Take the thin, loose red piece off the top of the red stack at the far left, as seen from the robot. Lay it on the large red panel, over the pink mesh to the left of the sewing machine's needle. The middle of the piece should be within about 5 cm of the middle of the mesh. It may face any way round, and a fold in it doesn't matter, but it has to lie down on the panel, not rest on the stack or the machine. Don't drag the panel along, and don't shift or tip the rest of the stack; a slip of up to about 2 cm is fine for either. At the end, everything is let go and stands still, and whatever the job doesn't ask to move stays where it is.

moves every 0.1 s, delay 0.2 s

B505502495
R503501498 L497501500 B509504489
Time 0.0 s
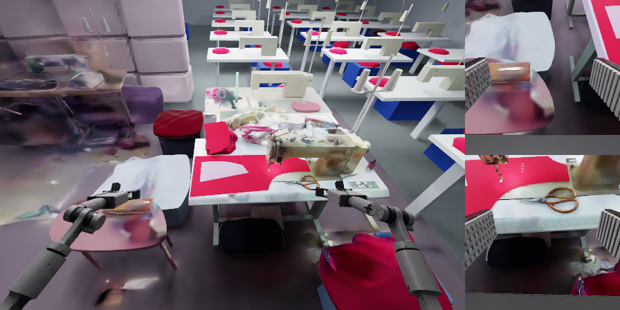C544 R606684391499565576600500501081e610634255 L386688384498568574600499503082e388633250 E500543

R503500498 L497501500 B514506484
R502500498 B516507482
B517507481
B517507480
B517507480
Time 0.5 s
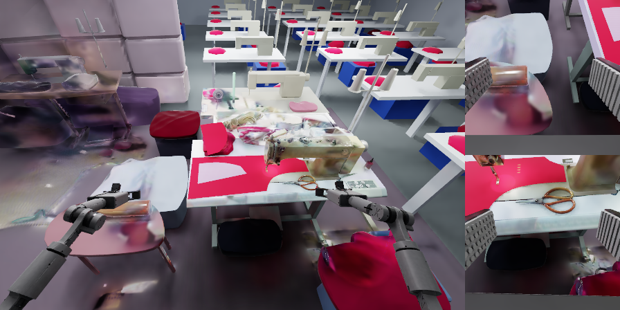C543 R607681388502565576600500497081e605631251 L386686390501568574600500499082e382630255 E500543

B517507480
B517507480
B517507480
B517507480
B517507480
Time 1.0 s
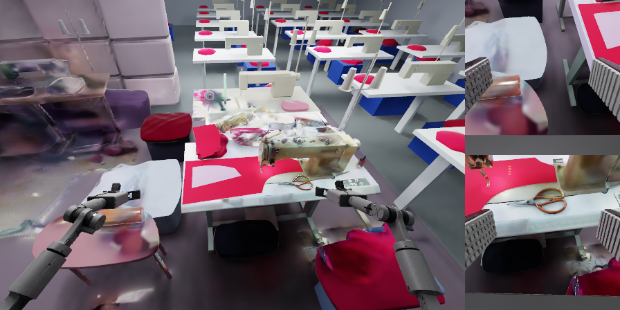C542 R610678393501565576600500498081e610628257 L390683393500568574600500500082e388628258 E500543

B517507480
B517508481
B517508481
B517508481
B517507480
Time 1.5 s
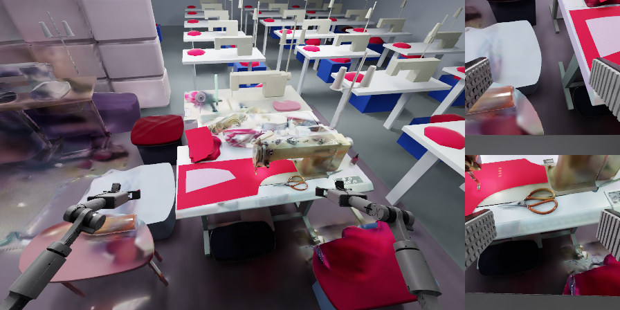C543 R608680392501565576600500498081e608631255 L388685391500568574600500501082e386630256 E500543

B517507480
B517507480
B517507480
B517507480
B517507480
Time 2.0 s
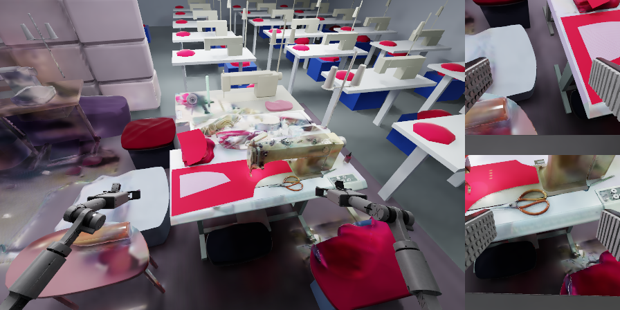C543 R613682393501565576600500498081e613632256 L392686391500568574600500501082e390631257 E500543

B516507480
B516507480
B516507480
B517508480
B517508480
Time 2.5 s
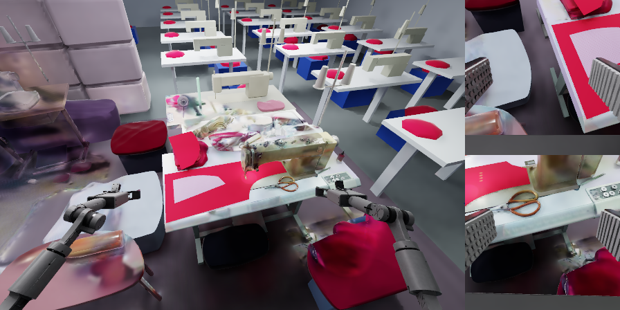C543 R609683390501565576600500498081e609633253 L388687389500568574600500500082e386632254 E500543

B517508480
B517507480
B517507480
B517507481
B517507481
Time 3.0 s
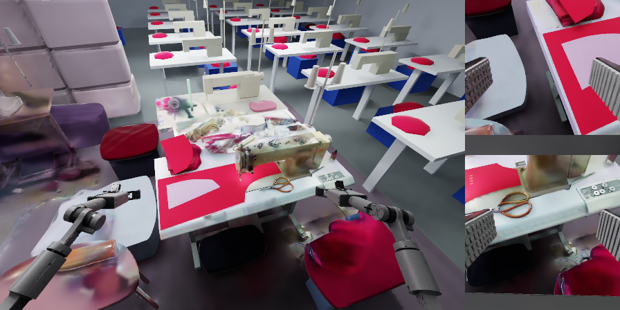C543 R611682391502565576600500497081e610632254 L390686391501568574600500500082e387631257 E500543

B516507480
B516507480
B516508480
B517508480
B517508480
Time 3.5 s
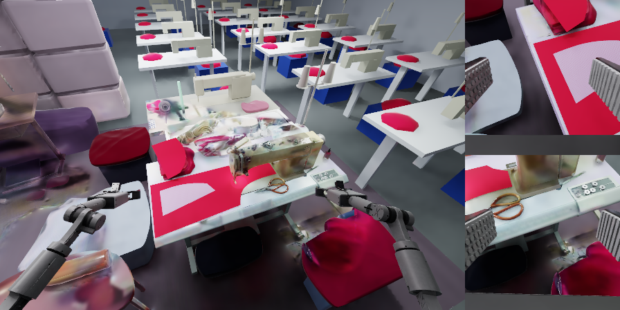C543 R607681393502565576600500497081e606631257 L386686394501568574600500500082e383630260 E500543

B517507480
B517507480
B517507480
B517507480
B517507481
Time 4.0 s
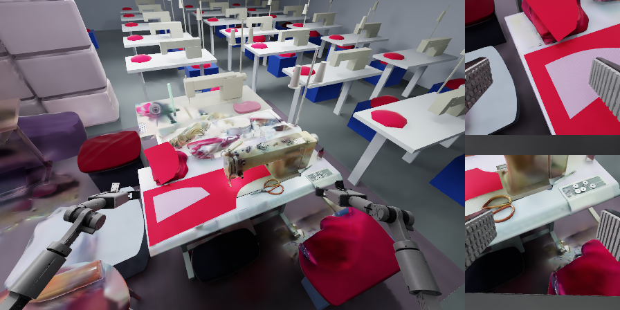C543 R607684387501565576600500499081e608634251 L387688385500568574600500501082e386633251 E500543

B516508481
B516508480
B516507480
B517507480
B517507480
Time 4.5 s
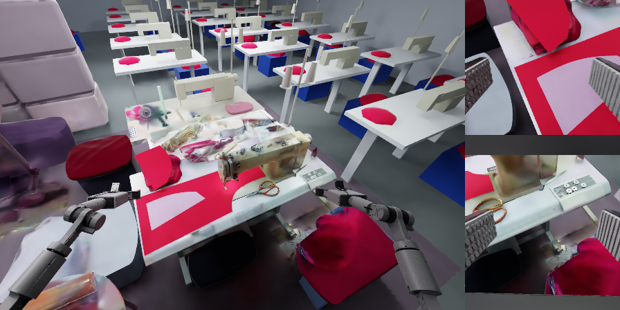C543 R609682390502565576600500498081e608632254 L388687391500568574600500500082e386632256 E500543

B517507480
B517507480
B517507480
B517506480
B517506480
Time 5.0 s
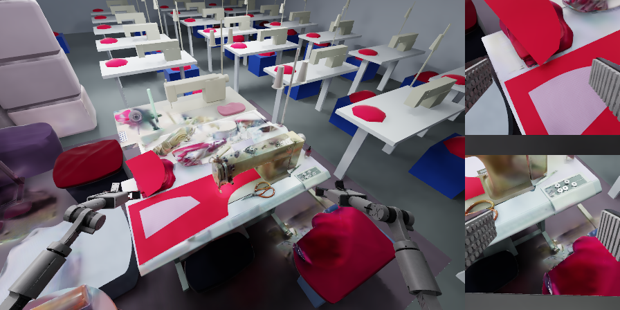C543 R610682389502565576600500498081e609632253 L389686389500568574600500500082e387631255 E500543

B517506481
B517506480
B517506480
B517506480
B517506480
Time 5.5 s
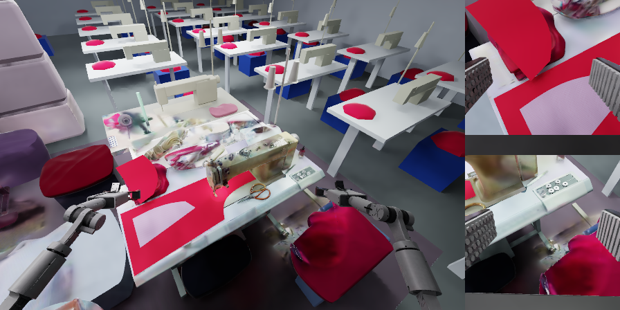C542 R609683389503565576600500496081e607633252 L388687391501568574600500499082e384632257 E500543

B517507480
B517507480
B517507481
B518506480
B518506480
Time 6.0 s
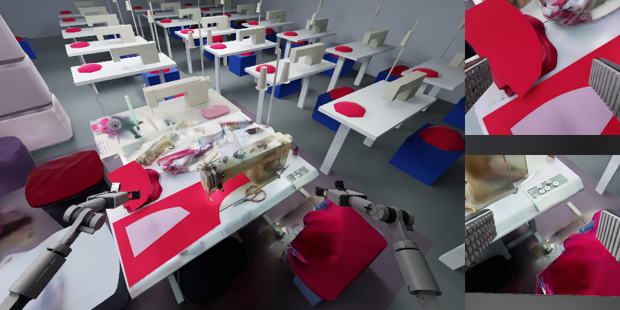C543 R607682391501565576600500498081e607632255 L386687391500568574600500500082e384632256 E500543

B518506480
B517506480
B517506480
B512505486
B508503492
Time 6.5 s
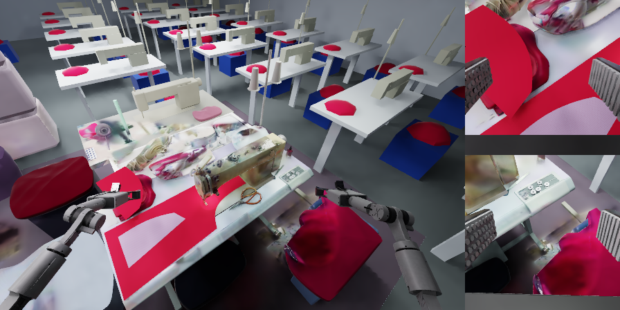C543 R608683390501565576600500498081e608633253 L388688389500568574600500500082e386633254 E500543

hold
hold
hold
hold
L505505500499502501500e500500502
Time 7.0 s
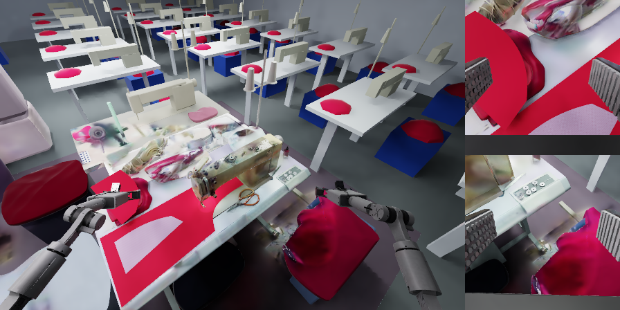C543 R607684390500565576600500499081e608634254 L387689387499568574600500501082e386634254 E500543

L516520498495506505500e500499509
L526538495490510510500e500498519
L530551492486514516500e501497527
L525557489484517521500e502495533
L510555487484519525500e502494536
L492548488485518529500e503492536
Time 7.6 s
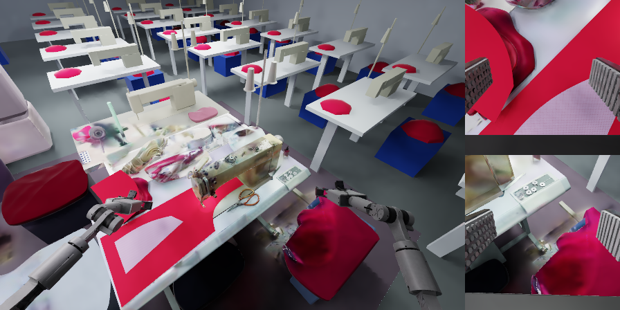C543 R607684390500565576600500499081e608634254 L398710383496580559596520480082e386632263 E500543

L474536492487516531500e504491536
L462521497489514530500e504490533
L457508503492511527500e503491527
L462499507495508521500e503492521
L476496506497505513500e502495512
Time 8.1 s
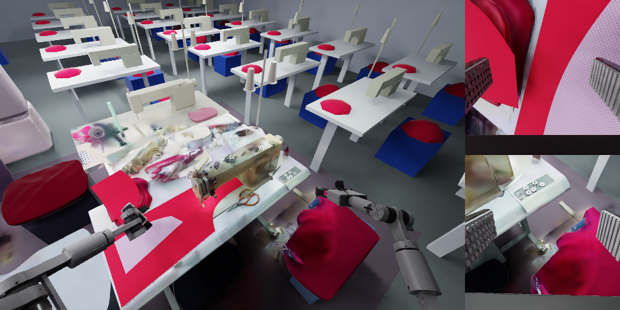C543 R607684390500565576600500499081e608634254 L382728379463582544562557447082e388628279 E500543

L491498503499502505500e500498505
hold
hold
hold
hold
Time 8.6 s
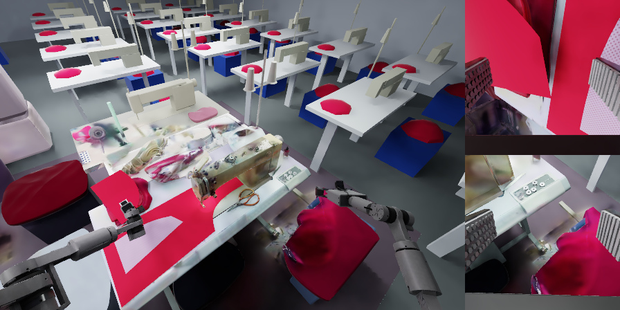C543 R607684390500565576600500499081e608634254 L378727380458579544555561443082e389627284 E500543

L495506504500500500460
L490513507500500500460
L490513508500500500464
L492511507500500500484
L494510507
L495509507500500500506
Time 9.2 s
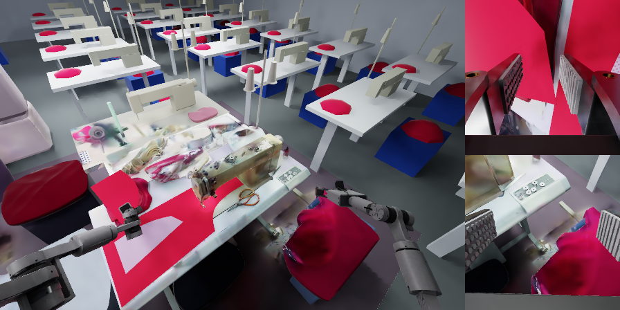C543 R607684390500565576600500499081e608634254 L373732383458579544556561444032e391625287 E500543

L497505504500500500464
L500501501500500501464
L500500500500500500475
L501499501500500500489
L500500500500500500490
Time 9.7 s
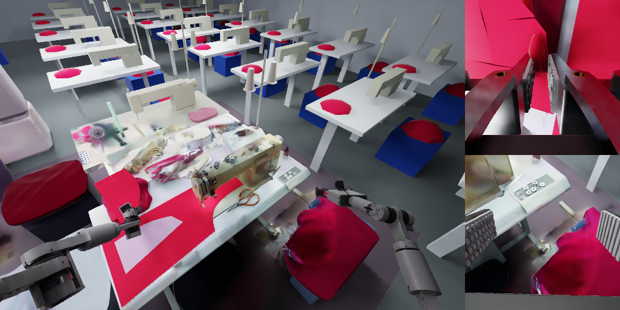C543 R607684390500565576600500499081e608634254 L372735384457579544555561444011e395624291 E500543

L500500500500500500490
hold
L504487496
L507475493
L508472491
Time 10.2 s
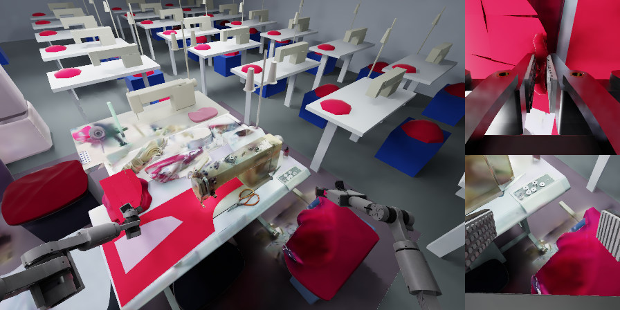C543 R607684390500565576600500499081e608634254 L373732384457579544555561444010e393624289 E500543

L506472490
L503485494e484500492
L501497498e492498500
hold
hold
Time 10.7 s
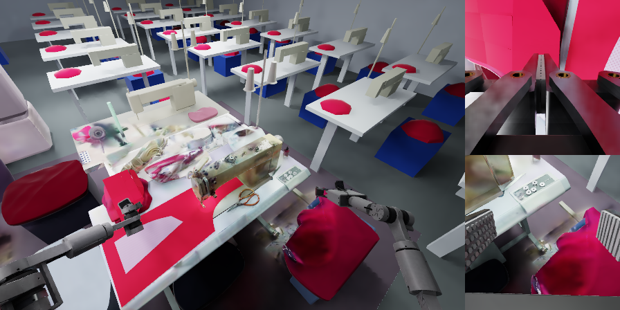C543 R607684390500565576600500499081e608634254 L376722381458579544556561444000e384626283 E500543

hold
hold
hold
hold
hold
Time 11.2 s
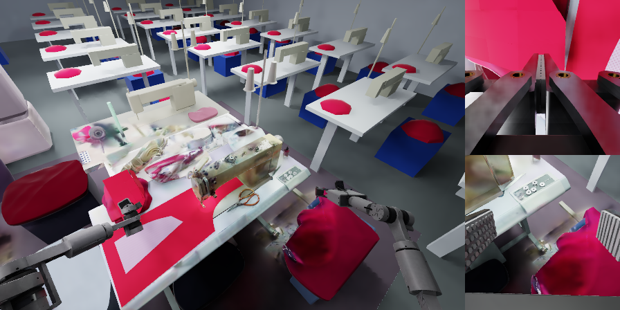C543 R607684390500565576600500499081e608634254 L376722381458579544556561444000e385626284 E500543

L503506501499500499540
L505510501499500499540
L505510501499499500539
L503505501499500500519
L504503502500500499505
L504505501
L503505501
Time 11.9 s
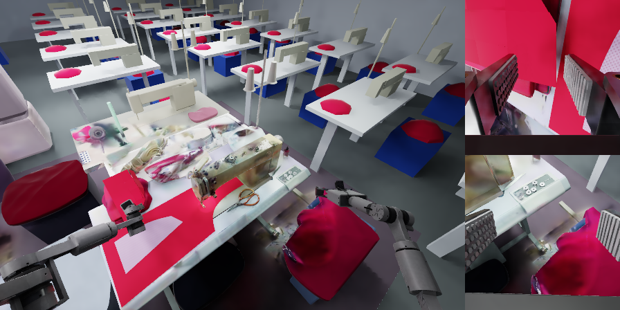C543 R607684390500565576600500499081e608634254 L378727381458580543557560443043e388626286 E500543

L503505501499500500500
L503505501
L503504501
L502503501500500499500e499497505
Le496497504
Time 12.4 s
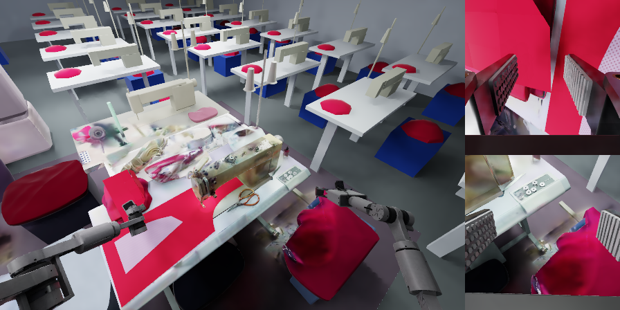C543 R607684390500565576600500499081e608634254 L379730381459581542558559443043e390625287 E500543

hold
hold
hold
hold
L498505503499500500489
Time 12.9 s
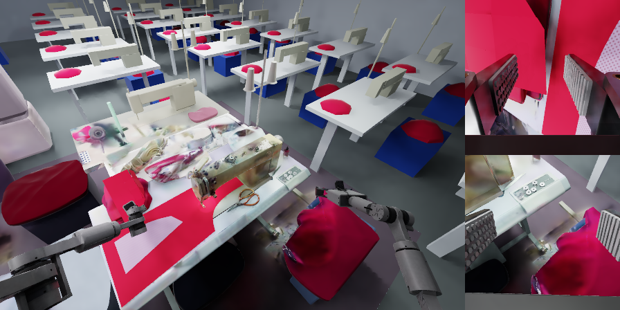C543 R607684390500565576600500499081e608634254 L379730381459581542558558443043e390624289 E500543

L496510507499501500489
L495510509500501500491
L495511508
L496511509499501499500
L497510510
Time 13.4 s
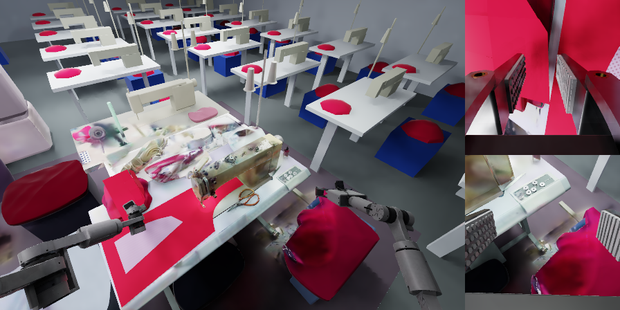C543 R607684390500565576600500499081e608634254 L376735385460582542557558442029e396622294 E500543

L498505506500500500470
L500500502500500501470
L501499501500500500481
hold
hold
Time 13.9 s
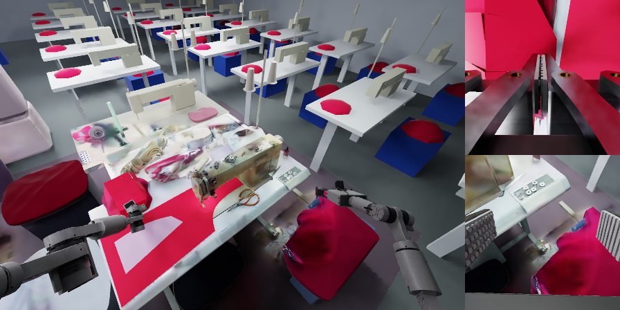C543 R607684390500565576600500499081e608634254 L376737387461582541558557441000e403620298 E500543

hold
L503487496
L507475493
L507472489
L506472489
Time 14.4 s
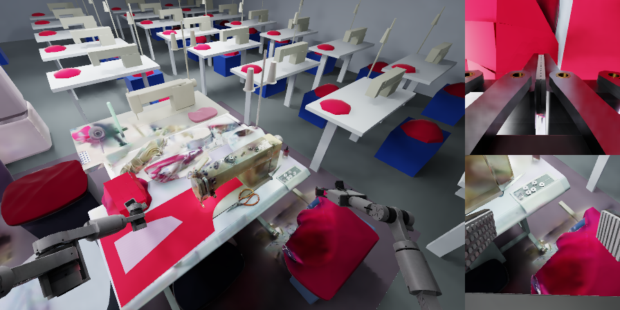C543 R607684390500565576600500499081e608634254 L379730386461582542557557441000e395622294 E500543

L503484494
L501496499
hold
hold
hold
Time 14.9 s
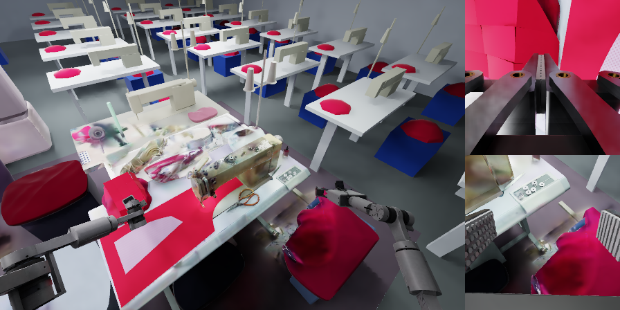C543 R607684390500565576600500499081e608634254 L381724384461582542557557441000e386624290 E500543

hold
B503501494
B505502488
B508503484
B509504481
B509504480
B509504480
B509504480
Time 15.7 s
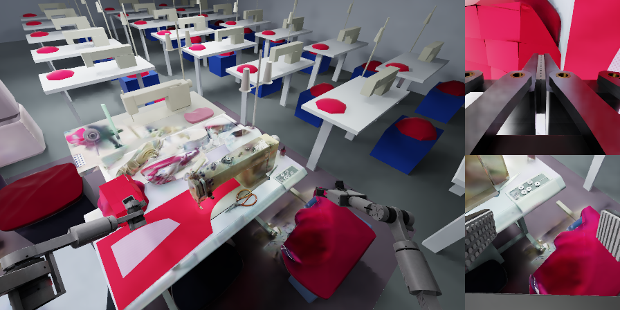C543 R610681390501565576600500498081e610631254 L384722386462582542557557441000e388621291 E500543

B509504480
B510504480
B509504480
B509504480
B509504480
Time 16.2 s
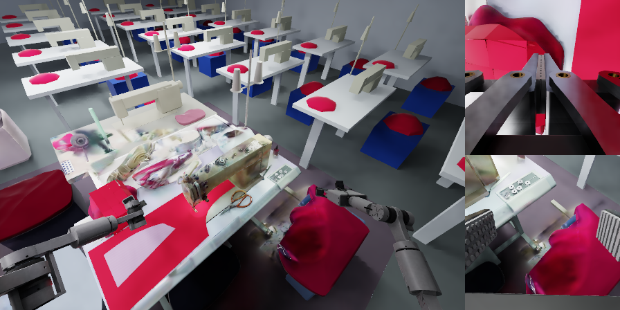C543 R611681390501565576600500498081e611631253 L384721385462582542557557441000e389620290 E500543

B509504480
B510504480
B507502485
B505501491
hold
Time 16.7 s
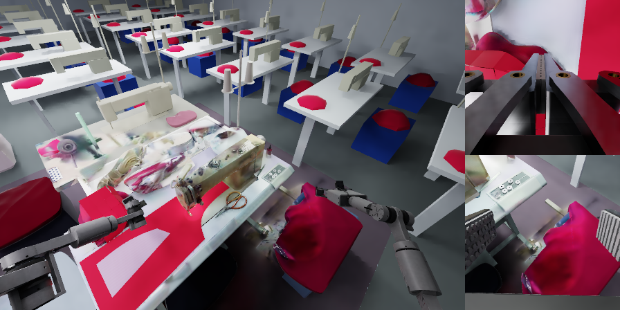C543 R610682389501565576600500498081e611632253 L384722385462582542557557441000e388622289 E500543

hold
hold
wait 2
L500499501500501500500e500499501
L501498505499504500500e497498503
L502496510498507501500e494495507
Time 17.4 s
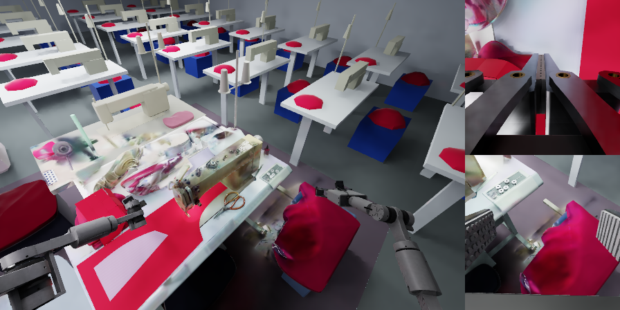C543 R608681392502565576600500498081e608631256 L381722389462582542555557439000e385620295 E500543

L503493515498510501500e491492510
L505491518497514502500e487490512
L504490519496516502500e484488514
L503489519496518503500e482485515
L502489518495520504500e480483516
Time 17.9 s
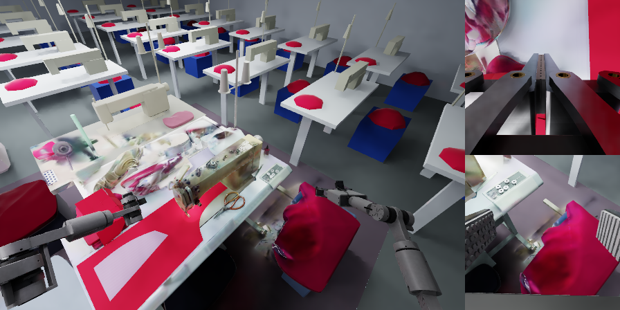C543 R608681392502565576600500498081e608631256 L383719396470584545538554425000e379616300 E500543

L500491515494522505500e478481517
L497492512494523505500e476478517
L493493507493524505500e475477516
L487495502492524506500e475475515
L482497497492523506500e476474514
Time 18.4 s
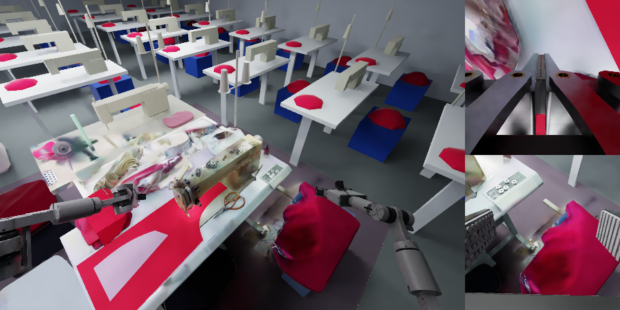C543 R608681392502565576600500498081e608631256 L383716401481587545503546411000e369607308 E500543

L476498493492522507500e476473513
L469499488491520507500e476472511
L464500483491519506500e477472509
L460499481492517506500e477471507
L454498478492515506500e478472506
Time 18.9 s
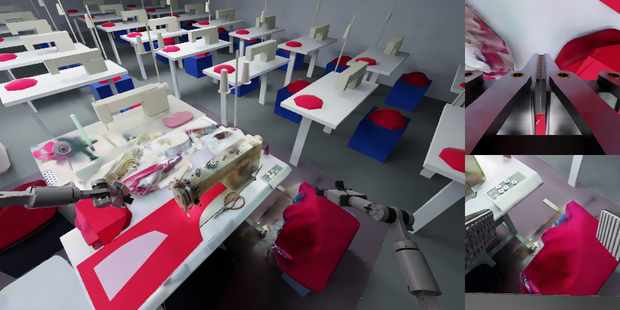C543 R608681392502565576600500498081e608631256 L371716396488592536462530412000e357593314 E500543

L452497476492513505500e480473504
L451496475492510505500e481475502
L453496475493509505500e484477501
L456495477495507504500e485479500
L458494478496505503500e486481499
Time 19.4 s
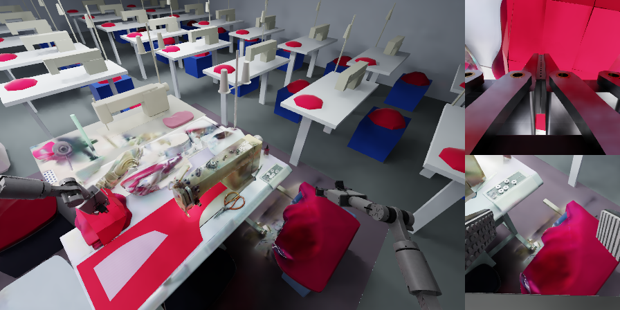C543 R608681392502565576600500498081e608631256 L347715384487596526440513421000e346580316 E500543

L464494480496504503500e488484498
L471495484497503502500e491488498
L479496488498502501500e494491499
L487497493e497494499
L495499498e499498500
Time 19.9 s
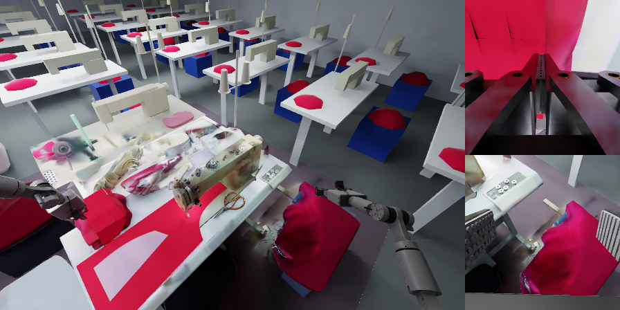C543 R608681392502565576600500498081e608631256 L330713375484597521434506425000e341573316 E500543

L499500499
hold
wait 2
L501507503500501500524
L501514507500501500524
L501518508500501500522
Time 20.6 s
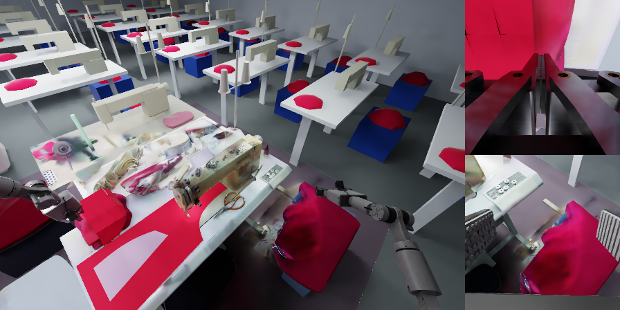C543 R608681392502565576600500498081e608631256 L329713374485597521434505425002e342573316 E500543

L501517507500501500505
L501511504
L500509503
L500509503
L501508502
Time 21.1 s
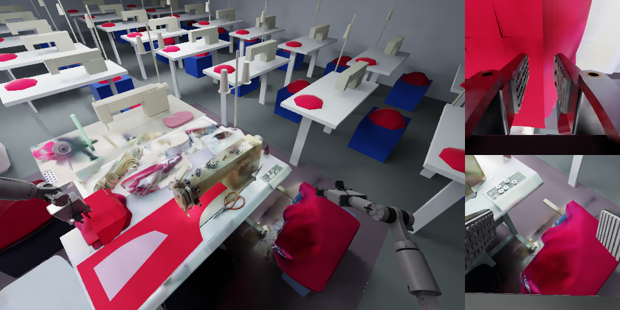C543 R608681392502565576600500498081e608631256 L329720378485596521432506427023e348582316 E500543

L501507501
L499506501
L500505501
L500505501
L500505501
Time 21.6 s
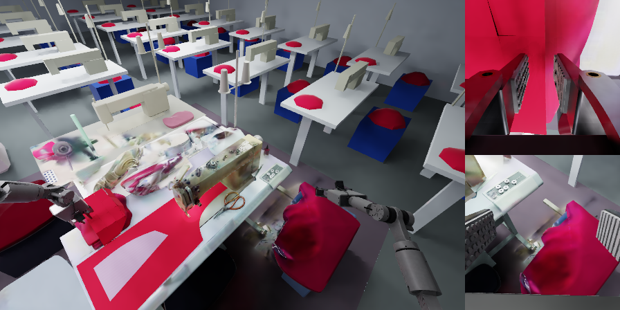C543 R608681392502565576600500498081e608631256 L329723380485596522432506427023e352588315 E500543

L500505500
L500503500500500500477
L500501500500500500477
L500500500500500500486
L500500499499500500492
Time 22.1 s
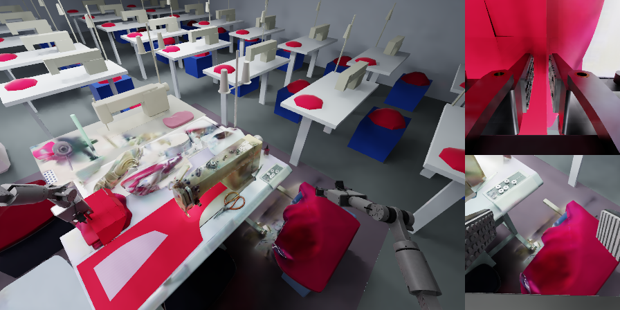C543 R608681392502565576600500498081e608631256 L329725380485596522432506427008e354591314 E500543

L500500499499500500492
L501501500500500500492
hold
hold
hold
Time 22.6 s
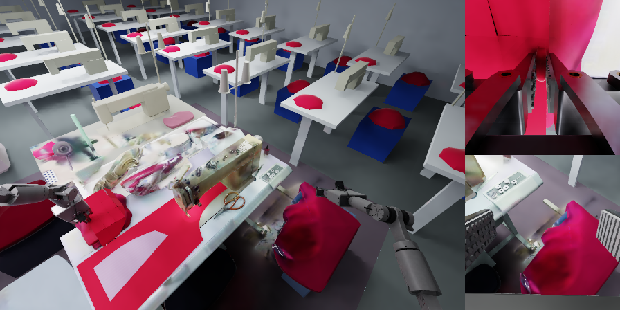C543 R608681392502565576600500498081e608631256 L329725380485597521432505426008e353589315 E500543

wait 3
L502489499
L503479497
L506467496500495498492
L511460496501490497492
L515456498501488496492
L516456498501488495494
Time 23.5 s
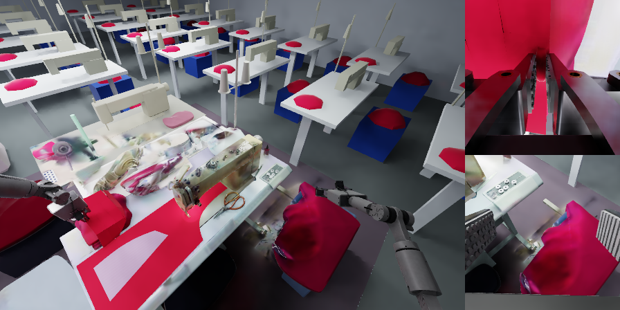C543 R608681392502565576600500498081e608631256 L334712377486597519442508419006e344574318 E500543

L509473501501493497495
L502492501501498499495
hold
hold
hold
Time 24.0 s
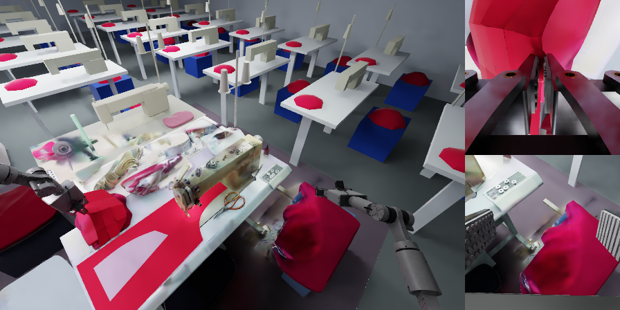C543 R608681392502565576600500498081e608631256 L337702377488597519449511415005e339562318 E500543

hold
L500500500500500500492
L500500500500500500492
L500500500500500500492
hold
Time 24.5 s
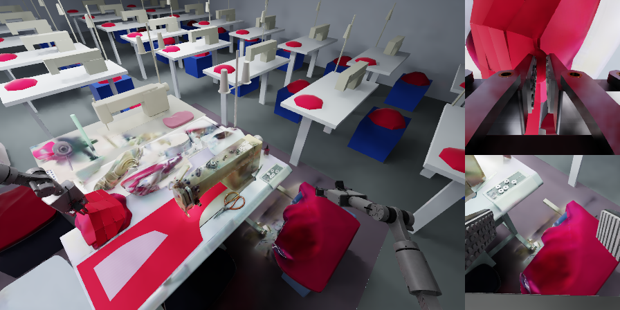C543 R608681392502565576600500498081e608631256 L337702377488597519449511415008e339563318 E500543

hold
L503501499e501501500
L512505494498499499492e502505500
L525510489497497498492e502510498
L538514484497495496492e503516496
L547516479496494495492e503520494
L552516475495492495492e504525492
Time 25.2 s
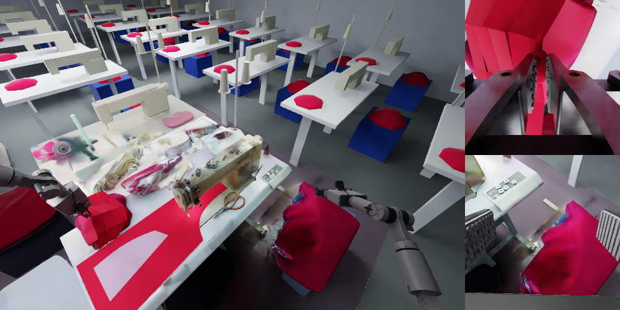C543 R608681392502565576600500498081e608631256 L345706373489598516454509412008e340567317 E500543

L557514475496490495492e504528489
L557511475498488495492e504531486
L556507477499485495492e504533482
L550503480500482496492e505535479
L544498485501479496492e505535476
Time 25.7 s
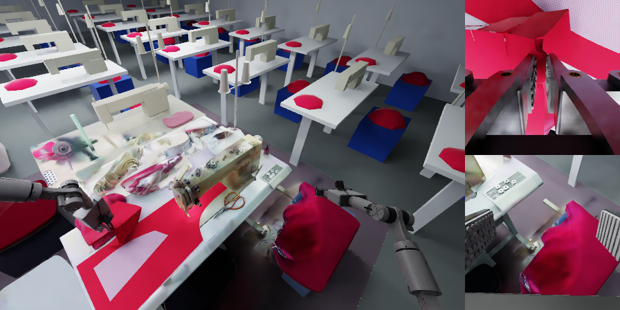C543 R609681392502565576600500498081e608631256 L375712359495600508478507403008e342583309 E500543

L534494488502477496492e504534472
L523490491504475497492e504533469
L512488492505472498492e504530468
L502488494504471498492e505528468
L493488494504472499492e506525468
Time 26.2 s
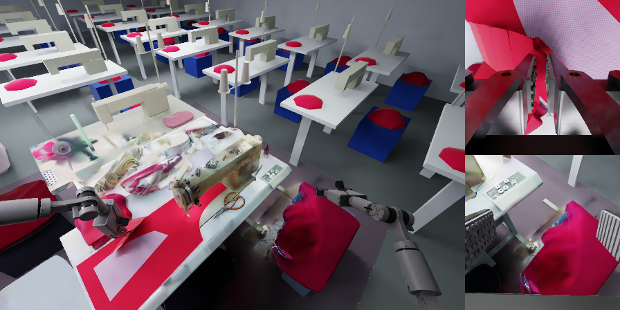C543 R608681392502565576600500498081e608631256 L388708354495599512519513403008e344598297 E500543

L486489493504473500492e505521470
L481490492504475500492e504517473
L481492493503479500492e503513477
L485495493502484501492e503510483
L491497495501490501492e502506490
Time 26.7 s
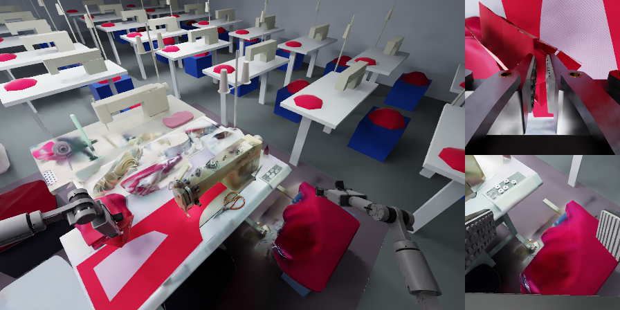C543 R608681392502565576600500498081e608631256 L381701351488598516562520424008e346608283 E500543

L497499497500497500492e501502496
hold
hold
hold
hold
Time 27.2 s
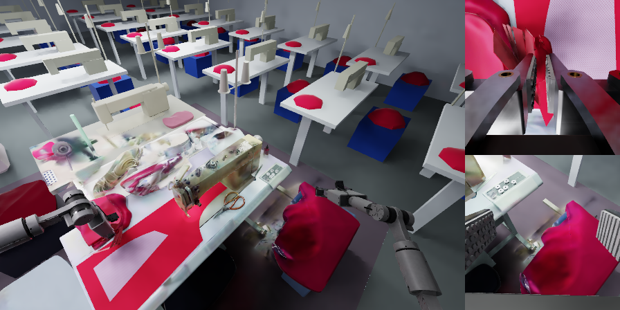C543 R608681392502565576600500498081e608631256 L379701350487598515566520428008e347610280 E500543

hold
hold
hold
hold
hold
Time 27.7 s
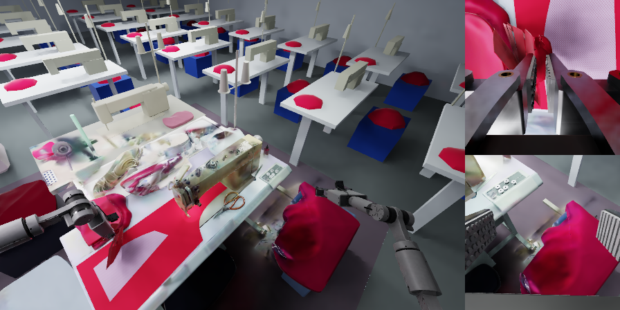C543 R608681392502565576600500498081e608631256 L379701350487598515566520428008e347610280 E500543

hold
L507510496500499500492e507505499
L528534485500498502492e525518496
L554556472501498503492e545530493
L574562464502500503492e557533490
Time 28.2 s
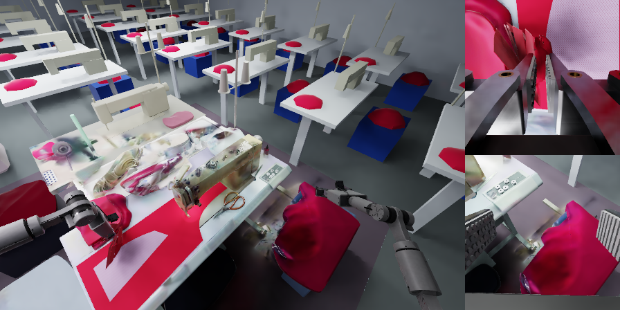C543 R608681392502565576600500498081e608631256 L386710347484597516568523430008e354615278 E500543

L575551466503503502492e556528489
L556530477503504501492e539517491
L525511489e517507496
L505502498
hold
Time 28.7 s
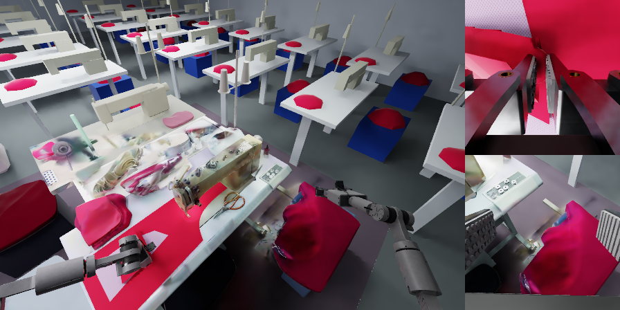C543 R608681392502565576600500498081e608631256 L412728335483596520565527429008e372624274 E500543

hold
hold
hold
L500505499502499502492
L501511497505500505492
L502508497504500504492
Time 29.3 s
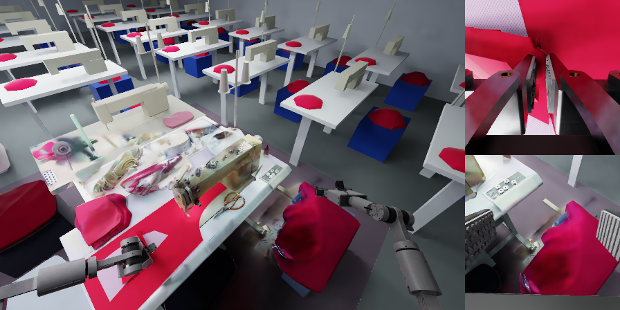C543 R608681392502565576600500498081e608631256 L410728336480596522566529431008e373625274 E500543

L503507496503500503492
L502507498504500504492
L501507497504500504492
L502505497
L501504498501501502492
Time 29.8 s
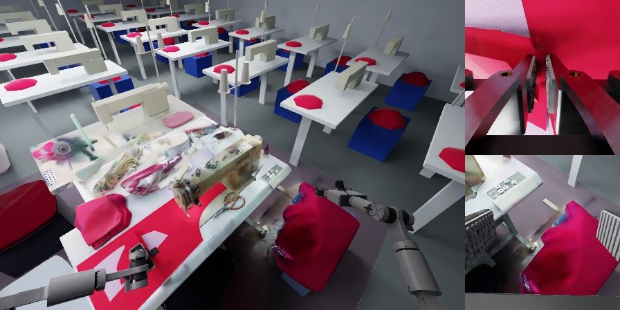C543 R608681392502565576600500498081e608631256 L411733334473592530563540434008e379627271 E500543

L501504499502500502492
L501505498503500502492
L501505498503500503492
L501505498502500503492e506500505
L501503499501500501514e502499506
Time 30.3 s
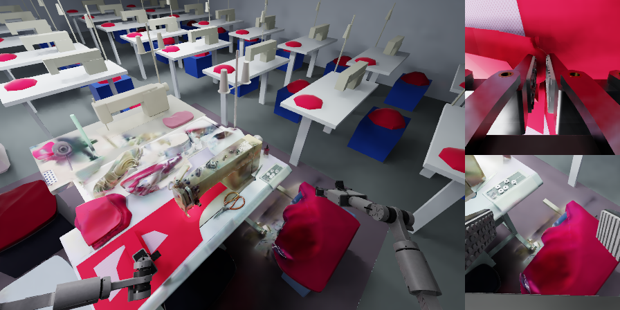C543 R608681392502565576600500498081e608631256 L412736333469589533562545436008e381628270 E500543

L500500501500501500514
L500500500500500500513
L500500500500500500505
hold
hold
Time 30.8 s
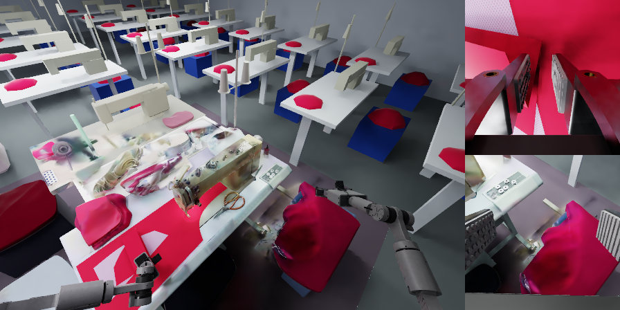C543 R608681392502565576600500498081e608631256 L412736332469589534561546435020e382628271 E500543

hold
hold
hold
hold
hold
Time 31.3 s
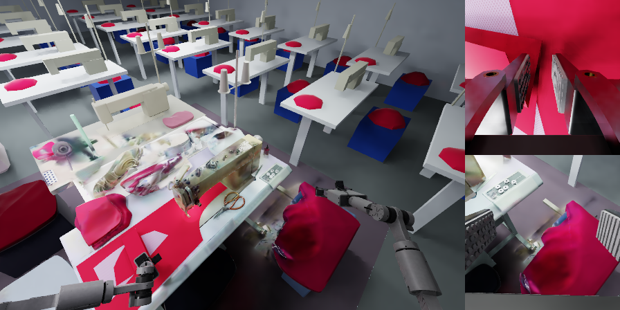C543 R608681392502565576600500498081e608631256 L412736332469589534561546435020e383628270 E500543

L507495496500501500500e503501495
L524480485500503500500e508504483
L538462475500504499500e513506468
L539448471e517506458
L524442472500498499500e518504457
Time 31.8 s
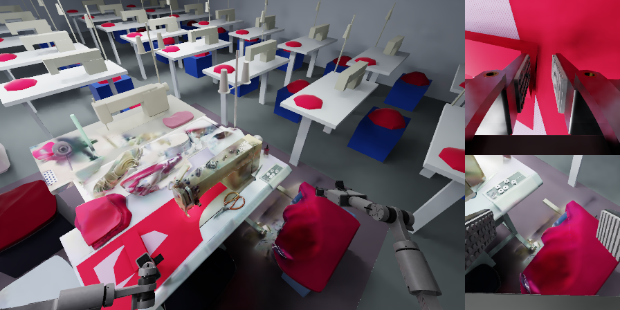C543 R608681392502565576600500498081e608631256 L422724326470588536557547433020e386629262 E500543

L509448477500495499500e516502463
L500467484499496500500e511500475
L499487493e505500490
L500498498
hold
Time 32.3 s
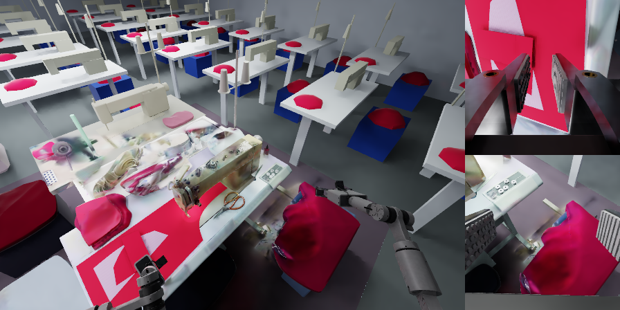C543 R608681392502565576600500498081e608631256 L426706319470589534561546435020e391631249 E500543

hold
hold
hold
hold
hold
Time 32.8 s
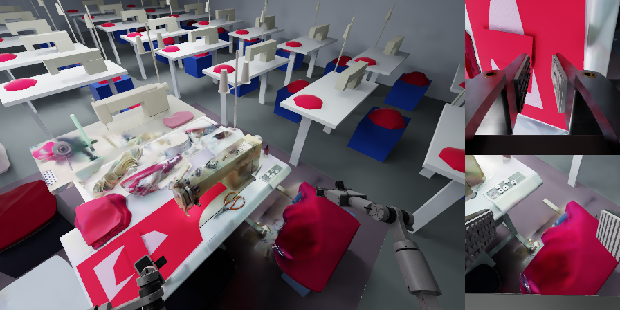C543 R608681392502565576600500498081e608631256 L426706319470589534561546435020e392631249 E500543

hold
hold
hold
hold
hold
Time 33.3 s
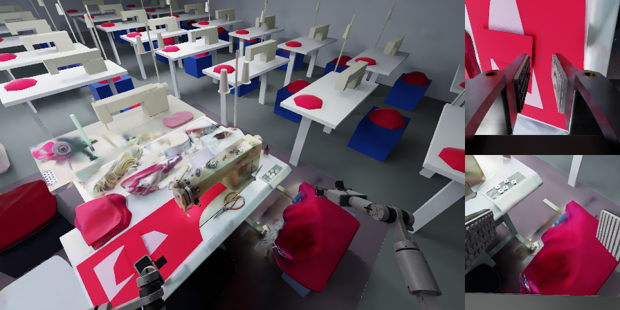C543 R608681392502565576600500498081e608631256 L426706319470589534561546435020e392631249 E500543

hold
hold
hold
hold
hold
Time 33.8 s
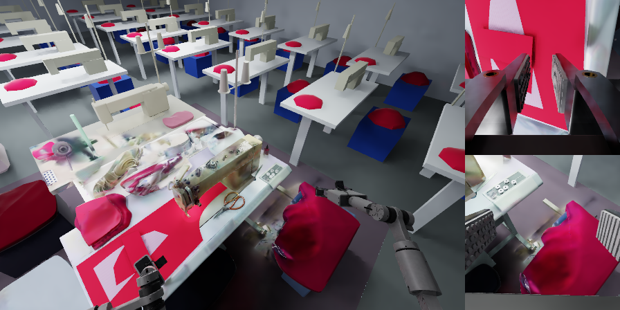C543 R608681392502565576600500498081e608631256 L426706319470589534561546435020e392631249 E500543

done
